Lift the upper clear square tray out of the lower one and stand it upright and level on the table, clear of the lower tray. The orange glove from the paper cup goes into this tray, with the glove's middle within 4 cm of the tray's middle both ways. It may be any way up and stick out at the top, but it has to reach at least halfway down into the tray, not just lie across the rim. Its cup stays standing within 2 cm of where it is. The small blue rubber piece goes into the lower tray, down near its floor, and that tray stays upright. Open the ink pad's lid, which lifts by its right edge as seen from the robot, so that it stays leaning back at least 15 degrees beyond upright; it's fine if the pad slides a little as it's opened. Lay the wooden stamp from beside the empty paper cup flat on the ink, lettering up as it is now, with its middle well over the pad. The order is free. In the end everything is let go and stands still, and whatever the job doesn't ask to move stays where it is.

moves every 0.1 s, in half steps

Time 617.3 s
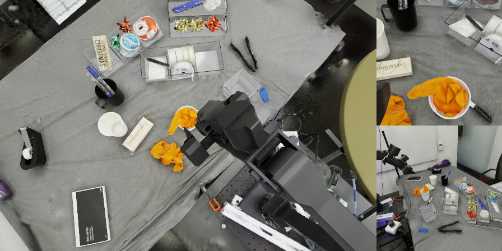C578 R510626283448566554571500570087

R517510514497500498460
R533520528495500497460
R559536550490502494468
R575544563486502492489
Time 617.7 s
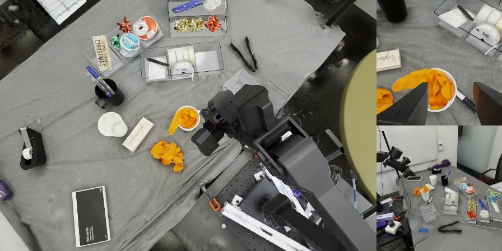C578 R518631290450570551572502569036

R590550573483502490507
R590550576483500490500
R592550577483502493500
R594552578483502493500
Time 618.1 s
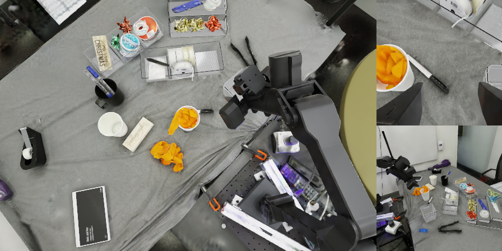C578 R537641304455579541573507568039

R594552578483502490500
R594550578483502490500
R595550576483502490500
R595550576482502492500
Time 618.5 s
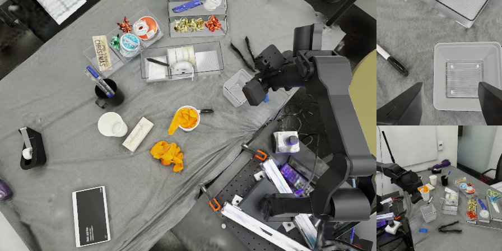C578 R556652320460586531575511566039

R586546571483502493500
R580542566485502494500
R558530549491500495500
R540520534493500496500
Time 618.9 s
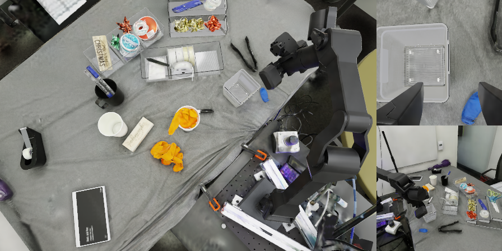C578 R570660331464590523576514564039

R518510517
R506502506
hold
hold
R492520502
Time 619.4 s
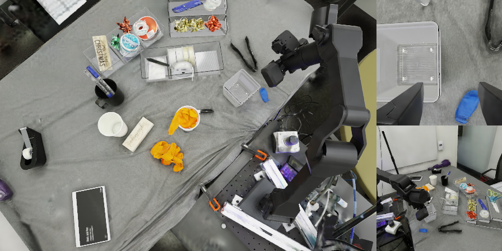C578 R571661332464591522576515564039

R482542504
R471568502502498501500
R467578502
R471570507
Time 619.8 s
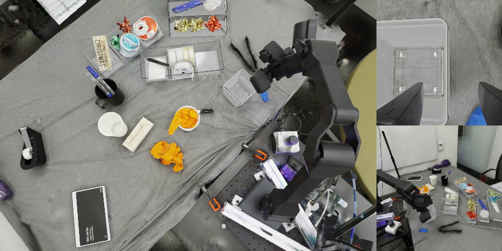C578 R565674332464591522575514565039

R476556510
R481542510
R486534508
R493518505
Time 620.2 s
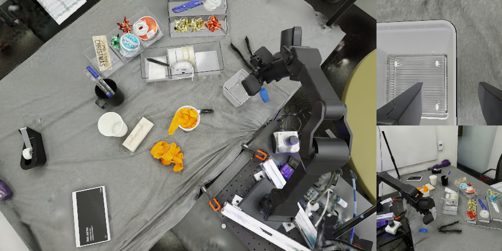C578 R562682334464591522575514565039

R499506502
R500498500503500499492
R500500500500500500492
R501500503500500500485
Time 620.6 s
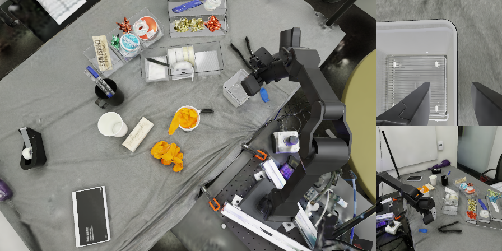C578 R562683334464591522575514565026

R499500502500500500485
R500500500500500500486
R500500500500500500493
R500498500500500500492
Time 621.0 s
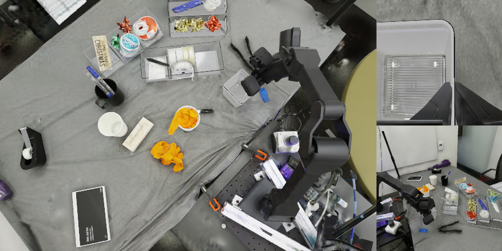C578 R562683334464591522575514565000

hold
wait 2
R500478500
R500452500
R501424498
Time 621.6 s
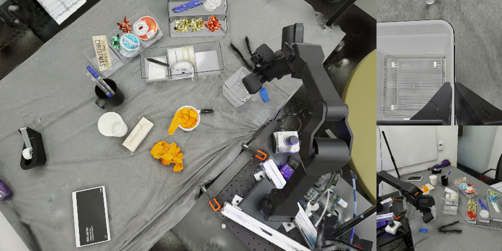C578 R562677334464591522575514565000

R499412497
R501424498
R501444498
R501472498
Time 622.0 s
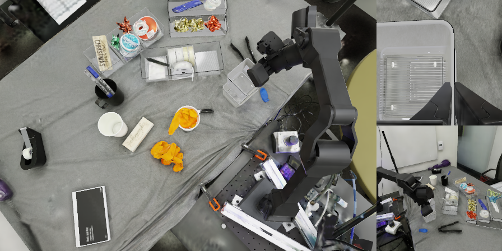C578 R562663334464591522575514565000

R498490499
hold
hold
R492504477
R483504456
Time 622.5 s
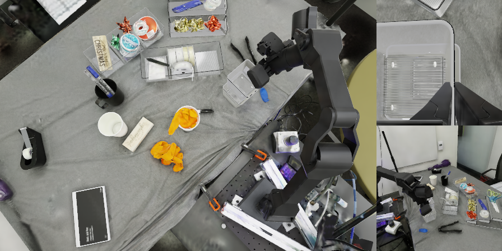C578 R561663331464591522575514565000

R469506425
R460508404
R453510388
R451508383
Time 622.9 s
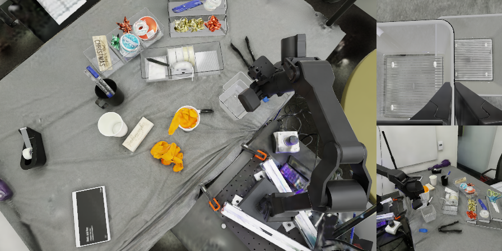C578 R553664311464591522575513565000

R461538402
R470564428
R486586464
R494590490
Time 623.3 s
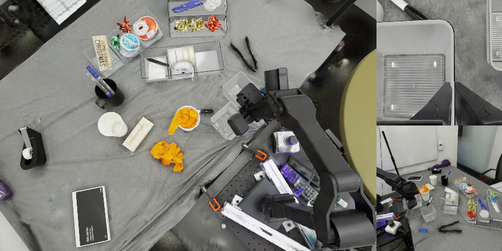C578 R548676299464591522575513565000

R502574501
R500560500
R500536500
R500524500
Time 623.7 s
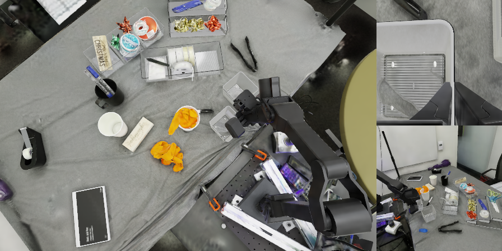C578 R548686299465591523575513565000

R500510500
R500504500
R500500500499500502530
R500500500499500502530
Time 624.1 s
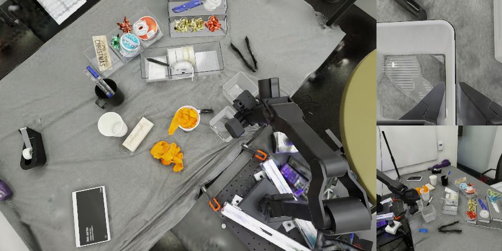C578 R548687299464591523575513565020

R500500500500500500521
hold
hold
hold
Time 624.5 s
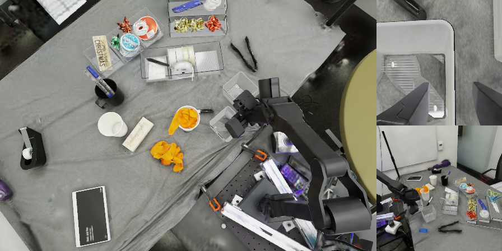C578 R548687299464591523575513565030

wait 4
R500476500
R500450500
R511434509497516501540
R522434515492534502540
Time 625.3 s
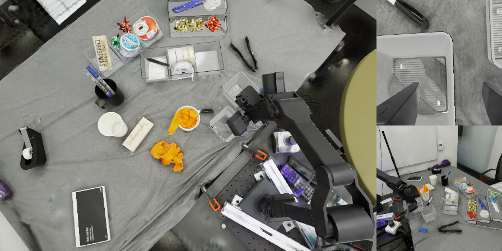C578 R549678300466591523579515560055

R536460525486556501535
R544488532481568501513
R549508535479572500500
R548510536481574501500
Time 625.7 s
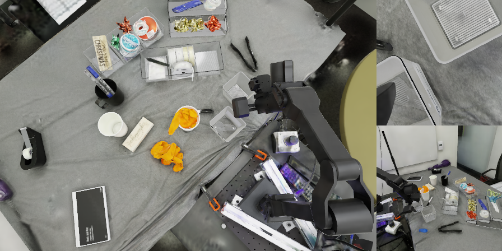C578 R558676306478594525597519516079

R547508535481574501500
R547508535480574503500
R549510535480574503500
R549510535481574501500
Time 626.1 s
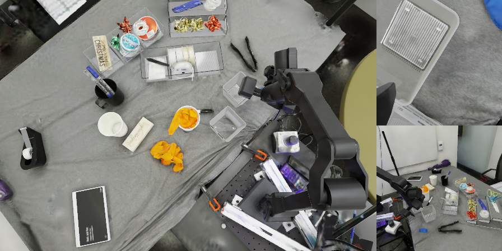C578 R567678313490598520592517464079

R550508533481576501500
R549508532480574503500
R548508534481574501500
R548508534479574500500
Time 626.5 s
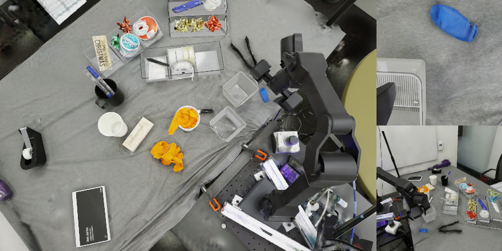C578 R576680319498600509561508421079

R545508530481568501500
R541508525483564502500
R530506519488546500500
R519502515491532500500
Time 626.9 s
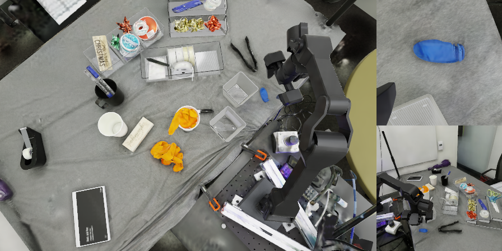C578 R583681324500600498526498404079

R510500510496514500500
R505498503
R502500501
hold
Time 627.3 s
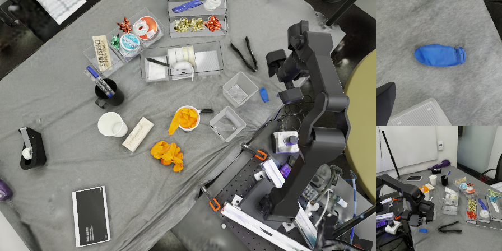C578 R583681324500600496523496403079

hold
R497524501503502499500
R496550503
R497576505500504500500
R494588506
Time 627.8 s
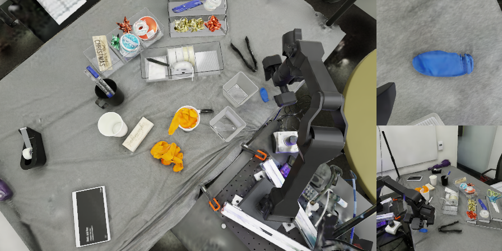C578 R583692325501600497521497402079

R496576503
R500558500
R502534501
R500522500
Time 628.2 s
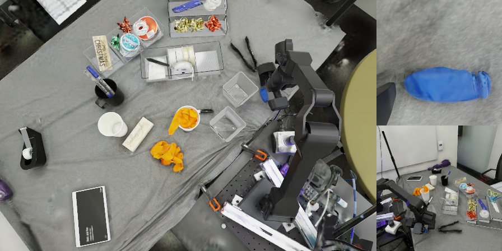C578 R582703324501600496521496402079

R502514501
R500514500
R500508500
R500506500
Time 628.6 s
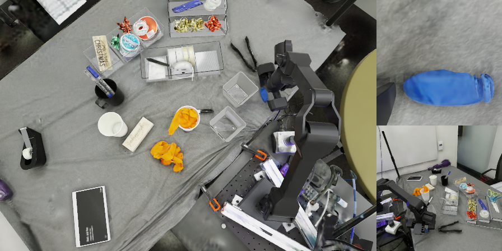C578 R582703325501600497521497402079

R501506498498500499495
R501506498498502499495
R500506500500500500495
R500506496499500502495
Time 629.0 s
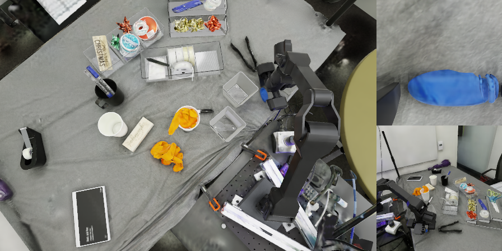C578 R582704326501600499520498402070

R502506497497500501495
R501506498498500499495
R501504494498500499495
R500504496500500500495
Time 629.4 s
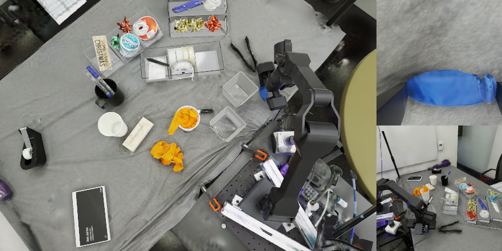C578 R582704326501600499521499402061

R500504496497500501495
R502502497497500501495
R501502498498500499495
R499486497500500500508
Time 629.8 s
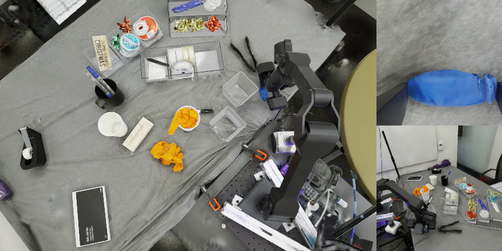C578 R582704326501600498521498402060

R500470496
R500442496
R501414507
R501398507
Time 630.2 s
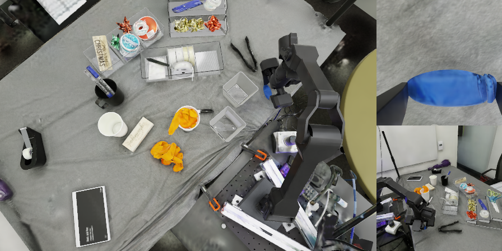C578 R583692325501600496520496402060

R500398504
R500420504
R498440503
R500468504
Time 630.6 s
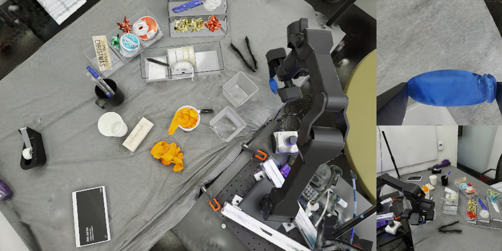C578 R583679325501600496520496402060

R501486503
R500494504
R500496504
R500494504
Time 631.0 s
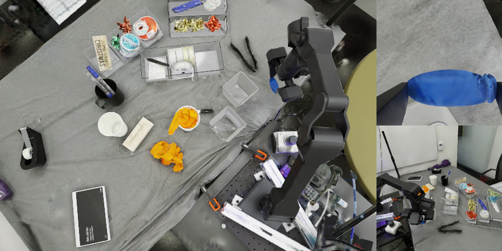C578 R583678325501600496520496402060

R501494503
R499496502
hold
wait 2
R477498501500508500500
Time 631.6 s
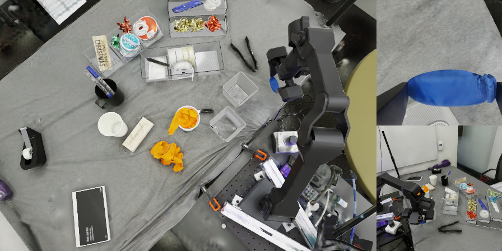C578 R582678325501600497520497402060

R450498499502514501500
R411498498503524502500
R389498497503530504500
R382504498503532504500
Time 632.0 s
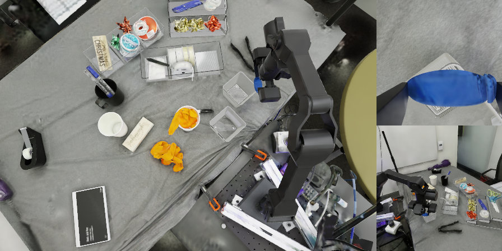C578 R564677325500600498503498400060

R389510497503530502500
R436534499503518502500
R477558501502506501500
R502566501
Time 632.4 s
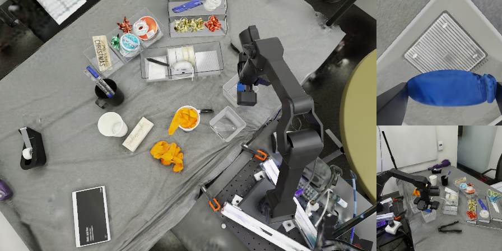C578 R553685325500600500492500400060

R499560502
R499552502
R501546503
R500526500
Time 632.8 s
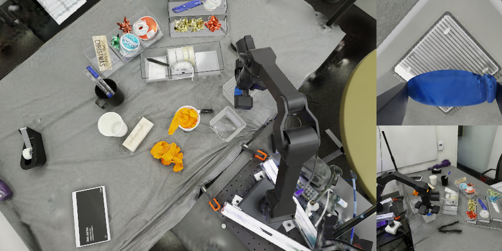C578 R553695325500600500493500400060

R500508500
R500500500500500500514
R500500500500500500506
hold
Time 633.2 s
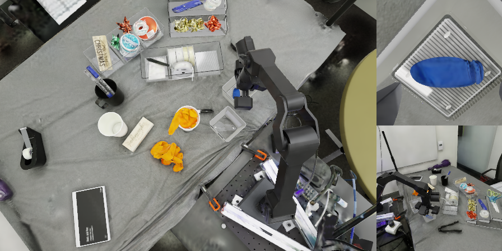C578 R553695324500600500492500400067

hold
hold
hold
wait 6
R501474498
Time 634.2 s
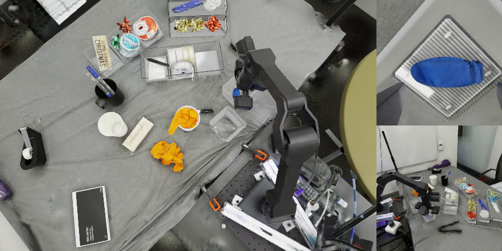C578 R553695325500600500492500400066

R501450498
R501414498
R501392498
R467398481504478500495
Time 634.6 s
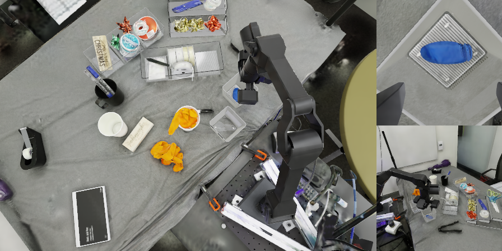C578 R553678324500600501494501400065

R432414462507458499495
R399446448510438499495
R389464440512432500495
R384472437513428501495
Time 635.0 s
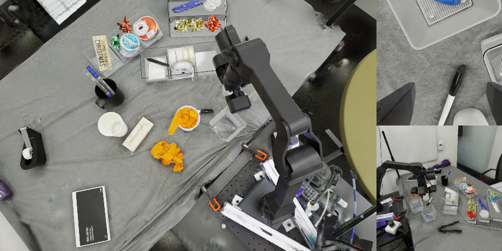C578 R533667314497600507535508407052

R381472438513426501500
R381470438514426499500
R381470438514426499500
R391472441513432501500
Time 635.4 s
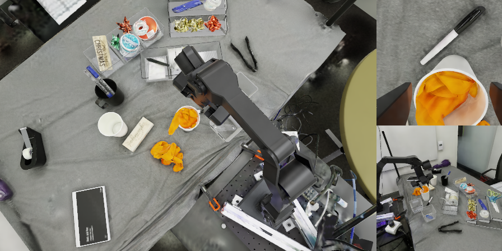C578 R510661301491599513576515437056

R400474446511438501500
R427480463509454500500
R447484472507468499500
R476494489504486500500
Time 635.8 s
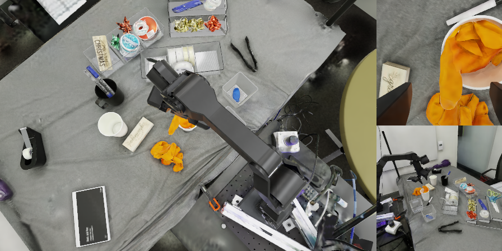C578 R496657294486598515591519463056

R493498496
hold
hold
hold
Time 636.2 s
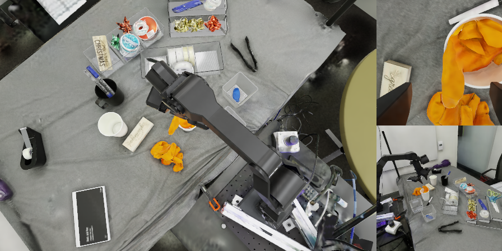C578 R496657294486598515591519464056

hold
R500528500500500500494
R497556501500500500494
R496574503
R493574505
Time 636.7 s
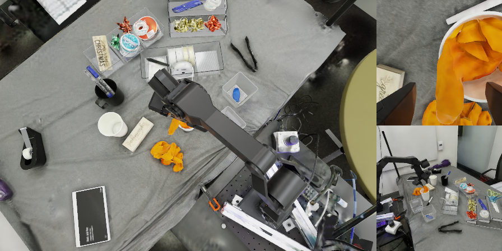C578 R495668294486598515591519464049

R493560508
R492548507
R495524504
R499510502
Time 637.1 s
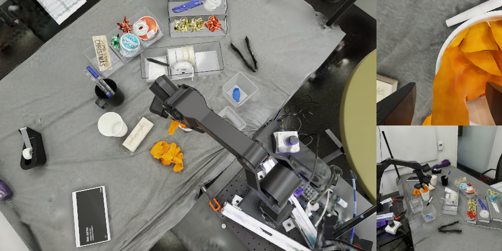C578 R495676295486598515591519464049

R500500500500500500494
R500498500500500500494
R500498500500500500488
R500498500500500500488
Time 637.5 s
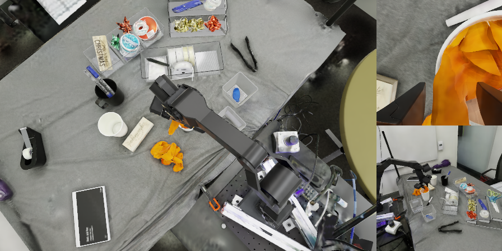C578 R495676295486598515591519464031

R500500500500500500488
R500500500500500500488
R500500500500500500494
R500500500500500500491
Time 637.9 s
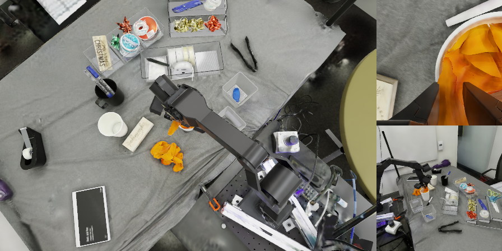C578 R495676295486598515591519464014

R500500500500500500490
R500502500500500500493
hold
hold
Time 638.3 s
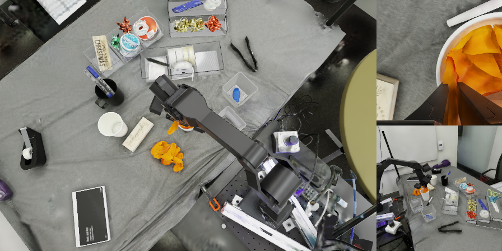C578 R494676295485598516591519464004

hold
R505484498498500499504
R511466497
R512444500
R510434499
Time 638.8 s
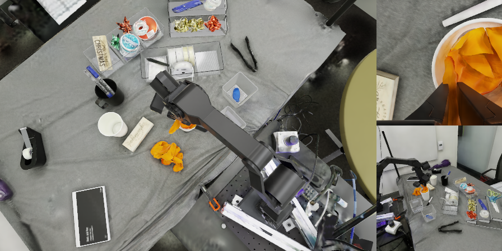C578 R496669295487598515591518463004

R508424498
R506418497
R505416498
R507416499
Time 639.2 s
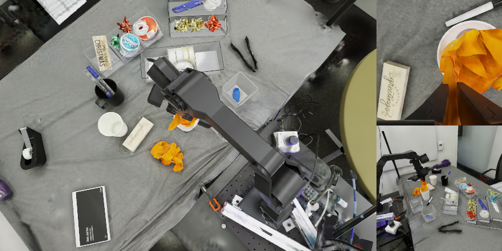C578 R498653295486598515591518463004

R507432499
R504446497
R501472498
R500490500
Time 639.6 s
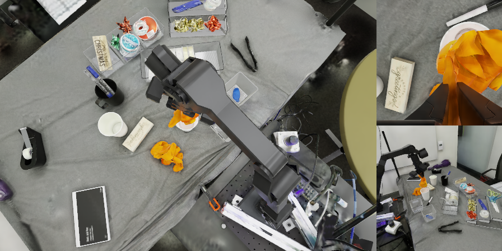C578 R498644295486598515591518463004

hold
hold
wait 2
R524502498
R547504494
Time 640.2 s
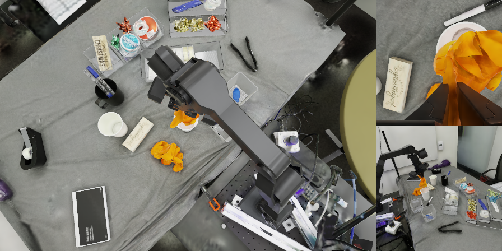C578 R501645294486598515591518463004

R583508492
R605510488501500498500
R624512487
R630512486
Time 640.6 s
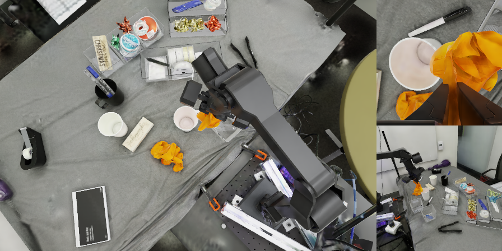C578 R523647292487598515591518463004

R613528488
R593546490501498498500
R549564495
R514572499
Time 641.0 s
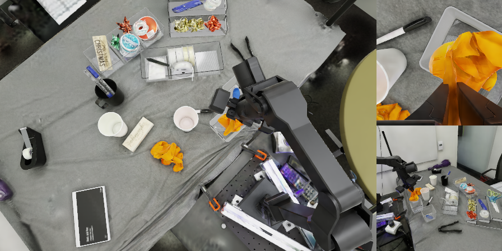C578 R538656290487598514592518464004

R497576501
R499574502
R499564502
R500556500
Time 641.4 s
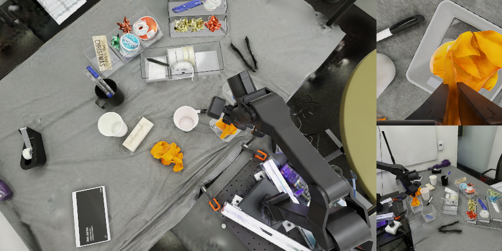C578 R538670290486598515592518464004

R499540502
R499530502
R500514500
R501508498
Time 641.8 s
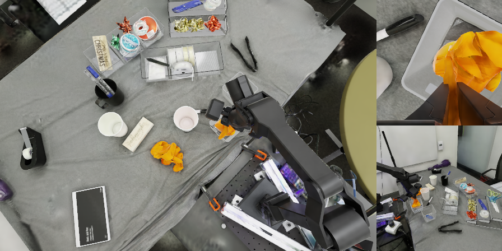C578 R537675290485598515592520465004

R501504498500502500535
R501504498500502500535
R503502499500500500524
hold
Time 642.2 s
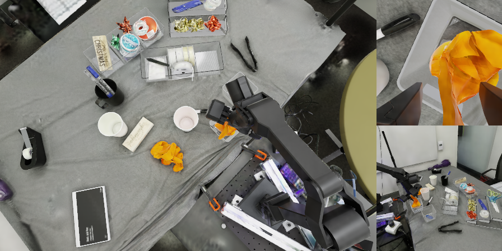C578 R538676290486598515591519464040

hold
hold
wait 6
R500474500
R501448498
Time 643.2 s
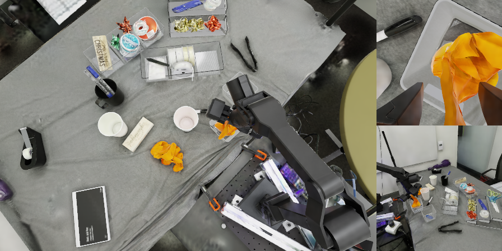C578 R538672290486598515591519464039

R477432480501498503513
R456434457501494503513
R422464431502488505505
R404492414502486508500
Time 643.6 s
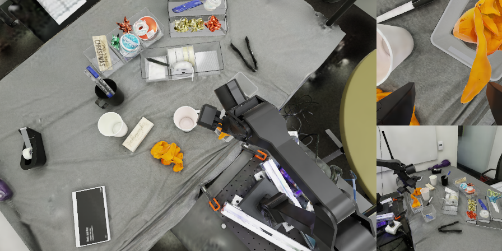C578 R527663280482597515593522470051

R392508402501484510500
R393508405503486511500
R395508404502486508500
R394506403502486508500
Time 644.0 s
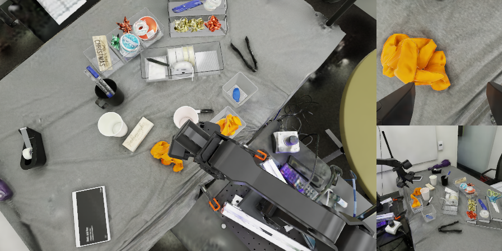C578 R506664261475596515594527480051

R392506402501486510500
R391506404501486510500
R394506403502484508500
R395506404502484508500
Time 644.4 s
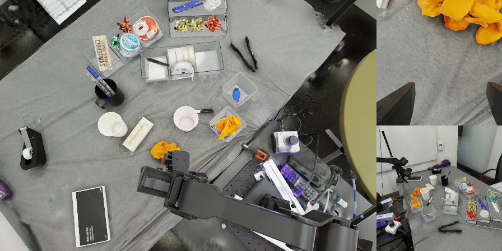C578 R485666242468594514594533491051

R394506403504486509500
R394504403503486511500
R395504404502486508500
R395504404502486508500
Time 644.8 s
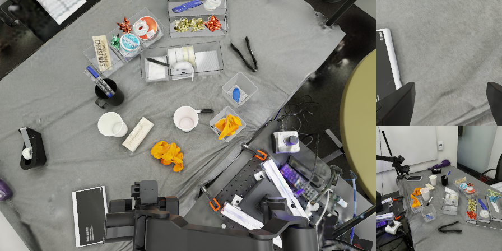C578 R464668223462591512592539502051

R394504406504486509500
R394504406504484509500
R403504411502486508500
R409502417502488508500
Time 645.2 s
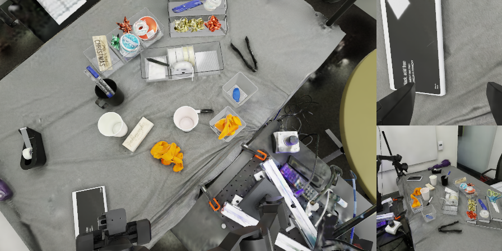C578 R443670204455589510589544512051

R433502439502490505500
R453500457500494504500
R476500482
R491500495
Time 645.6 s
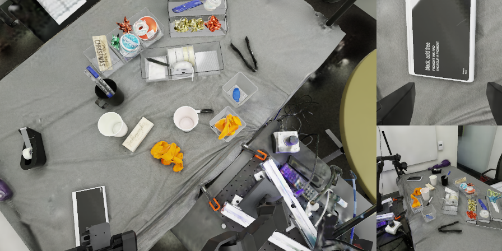C578 R435670197453588509588546516051

hold
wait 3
R491524500
R485550498
R478578499
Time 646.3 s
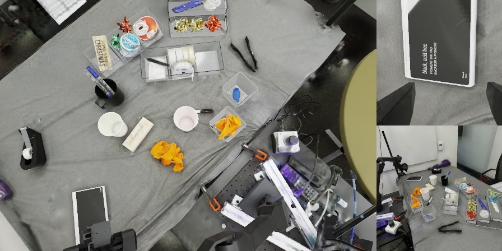C578 R433677197453588509588546516051

R474592501
R472594500
R472592500
R482566499
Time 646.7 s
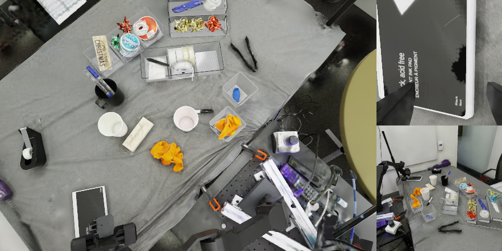C578 R429695197453588509588545515051

R489544499
R494522499
R498518499
R494508499
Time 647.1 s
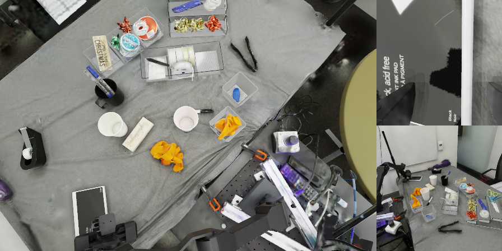C578 R428700197453588509588546515051

R488506498
R483500497
R483498497
R489498499
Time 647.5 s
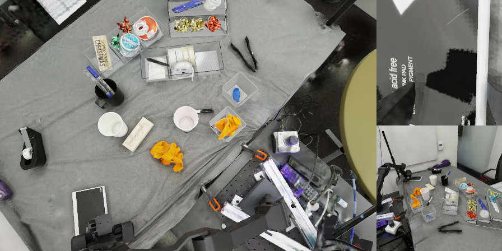C578 R425701197453588509588545515051

R496498500
R497488501
R497476498
R495464497500500504500
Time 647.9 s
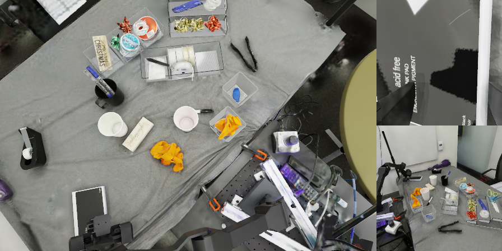C578 R424698197453588509588545515051

R491456500499500511500
R486444497496500523500
R481434496496500532500
R471428495495500538500
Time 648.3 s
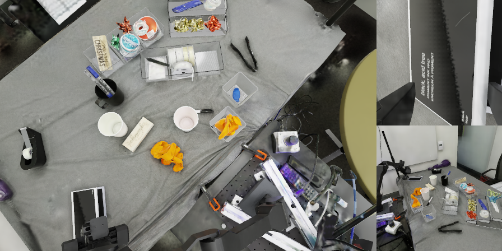C578 R421687196439579507579560514051

R464426494495500541500
R457430492494500543500
R449436492493500544500
R441448490495500545500
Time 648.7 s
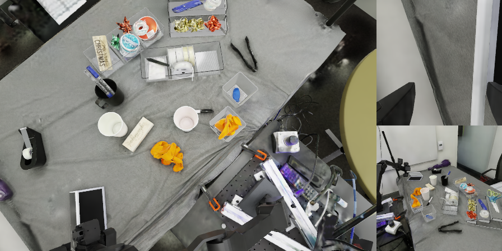C578 R411674194418557504558581511051

R438456488494500547500
R435470489492500546500
R432482489493500544500
R431496489495500541500
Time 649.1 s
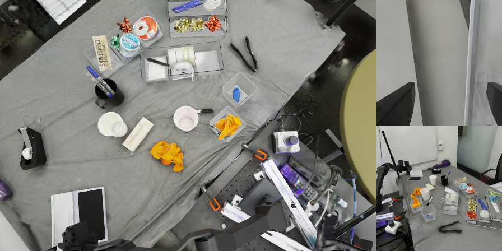C578 R397670192404529502530595507051

R431506489495500538500
R443514491496500523500
R455514491498500512500
R475504495
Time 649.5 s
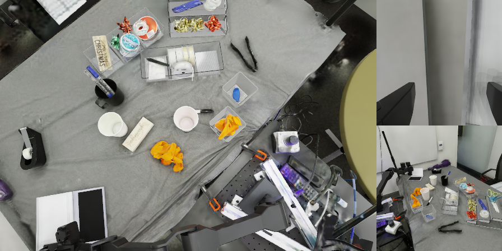C578 R386673190401515501515599504051

R494502499
hold
hold
hold
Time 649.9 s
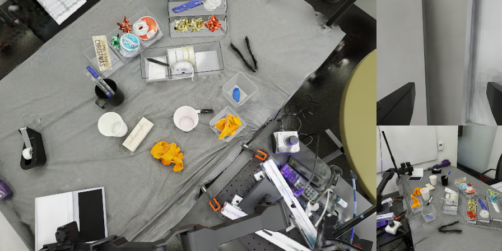C578 R386674190401515501515599504051

hold
R523492504503500499500
R547486510
R572486539522494489517
R584492568539488480517
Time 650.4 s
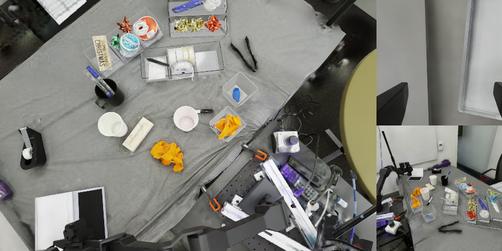C578 R396671195402519500519597514066

R583506593558480471507
R576512602565476466500
R575516604571476464500
R575514607570476466500
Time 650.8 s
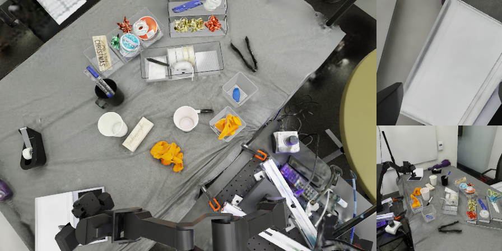C578 R412672216409542497533575557068

R575516607569472468500
R576514609569468468500
R580514611565462470500
R580516614562456471500
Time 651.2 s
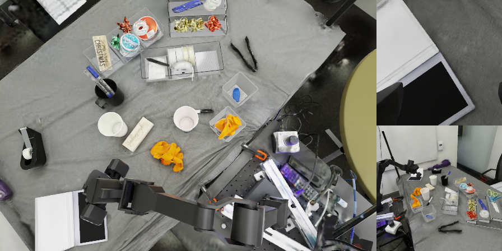C578 R428674238421562498526535590068

R581514612559450473500
R582512615556448474500
R581510612552440477500
R581510612547436478500
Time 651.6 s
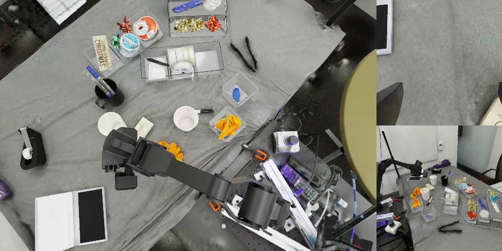C578 R444676261435575493489500599068

R581512610542434478500
R581512610539434476500
R575510600535436478500
R571508595534440480500
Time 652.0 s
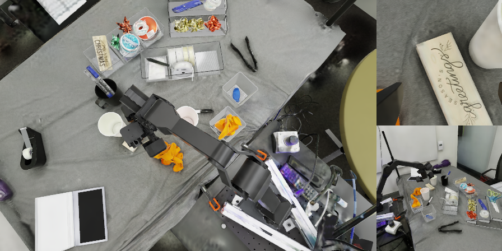C578 R460677282451586486445482581068

R552506571525456484500
R537506548518470489500
R515504522507486495500
R503502506503494499500
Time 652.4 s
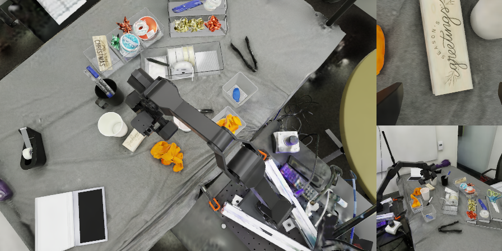C578 R466678290459590485429479567068

hold
hold
hold
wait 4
R489524499498500499500
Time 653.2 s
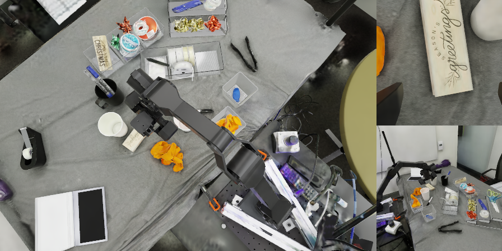C578 R466679290459590485429479567068

R479552497496500500500
R468578496493500501500
R462588495491500500500
R464576494494502499500
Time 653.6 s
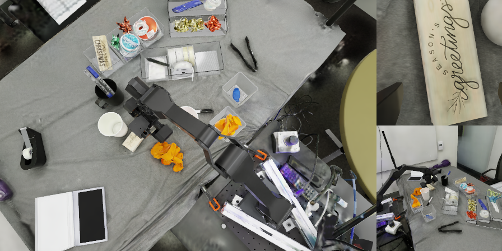C578 R460694289460590481429483568068

R471560491
R479538493
R487526495
R495514497
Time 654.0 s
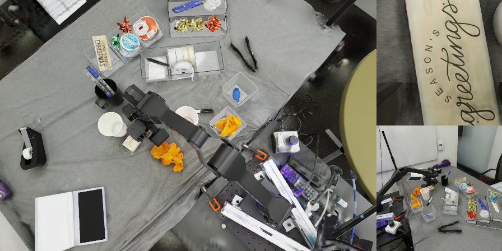C578 R457701287460589481429483569068

R497502501
R500500500500500500460
R500500500500500500460
R500502500500500500460
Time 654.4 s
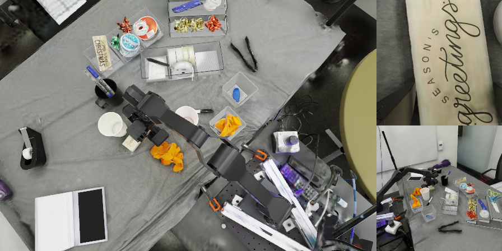C578 R457701287460590481430483569051

R500500500500500500460
R500502500500500500460
R500502500500500500460
R506480501
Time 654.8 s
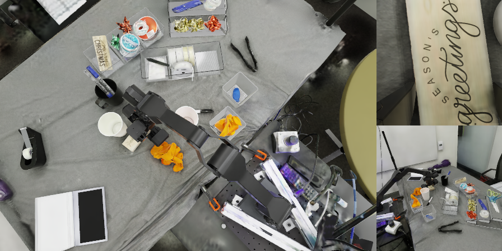C578 R457701287460590481429483569051

R516460500
R516452500
R517456503
R509476500
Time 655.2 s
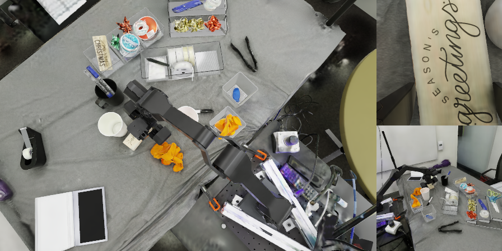C578 R460693288460590481430483569051

R503492499
hold
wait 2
R487494474499502502490
R475488454499506502490
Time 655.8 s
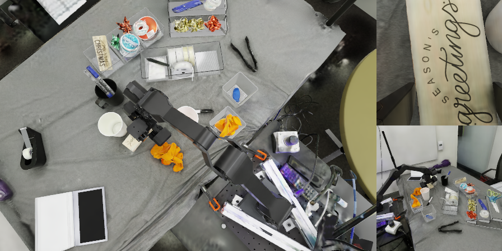C578 R459692285459589481430483570051

R458482419499510502490
R447478399500512500490
R440480382497514501490
R439484376497516501490
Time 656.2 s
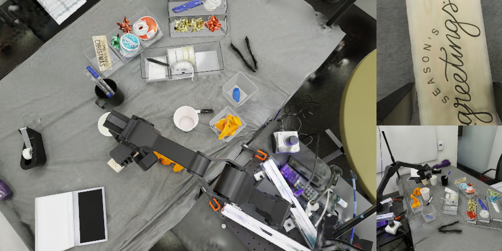C578 R448689264458589485436483575050

R437490375497516501490
R438494378499516502490
R435496374499516502490
R435500374497516501490
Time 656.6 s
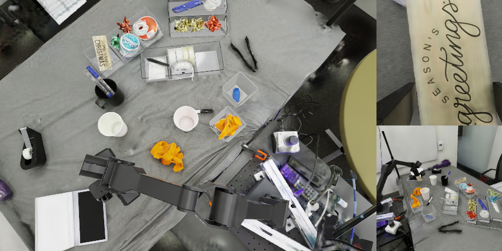C578 R435688240456589490445483582050

R436506377497516501490
R438514378497516501490
R445524391498516499490
R448528402498514499490
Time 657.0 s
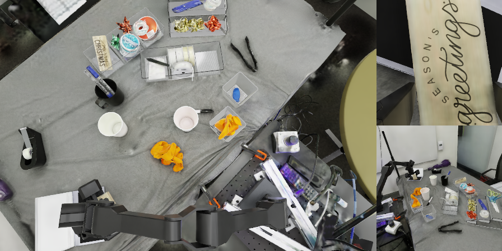C578 R424692216456590494454483587050

R462534444500508500490
R474542481
R488534505
R496522503
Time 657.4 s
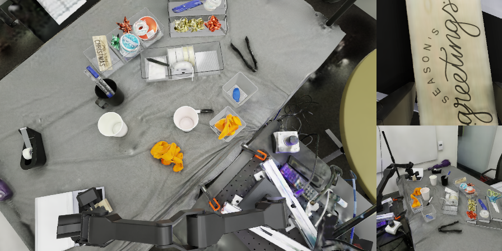C578 R420699212456590495456483588050

R498506499
hold
R499498502499500502519
R500498500499500502519
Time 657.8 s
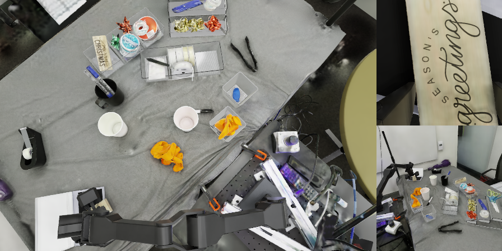C578 R419700212455589495456483588059

R500500500500500500518
hold
hold
hold
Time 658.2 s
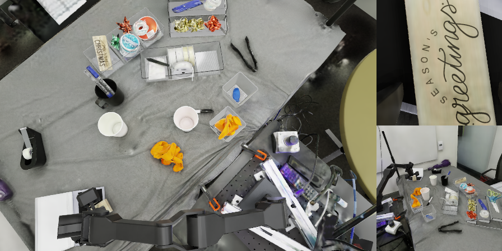C578 R419700212455589495456483588068

hold
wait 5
R512480502
R524458502
R541426505
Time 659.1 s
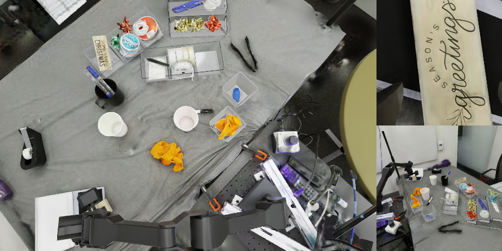C578 R423694212455589495456483588068

R553406504
R559400506
R558404503
R543430501
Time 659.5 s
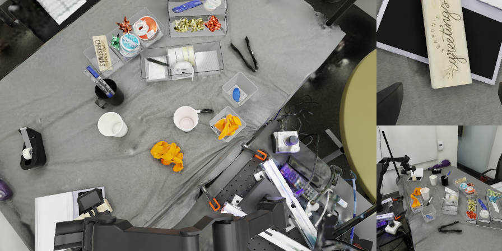C578 R433674213455589496456482588068

R531452502
R515478502
R504494500
hold
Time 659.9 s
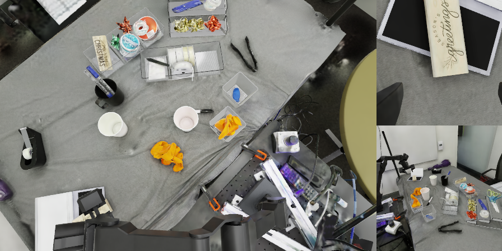C578 R436670213455589496456483588068

hold
hold
hold
hold
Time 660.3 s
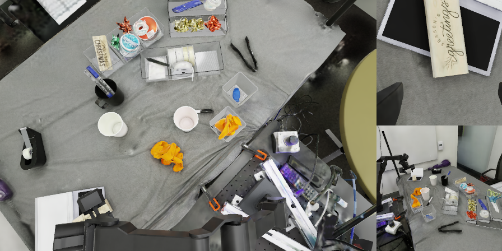C578 R435670213455589495456483588068

hold
hold
hold
hold
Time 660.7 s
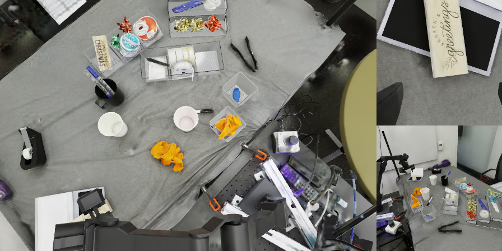C578 R435670213455589495456483588068

hold
hold
hold
hold
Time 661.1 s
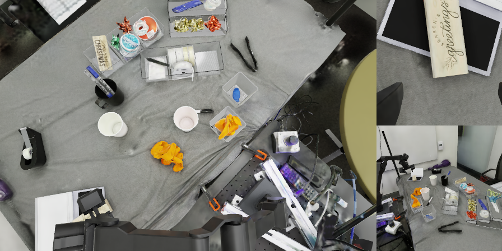C578 R435670213455589495456483588068

done
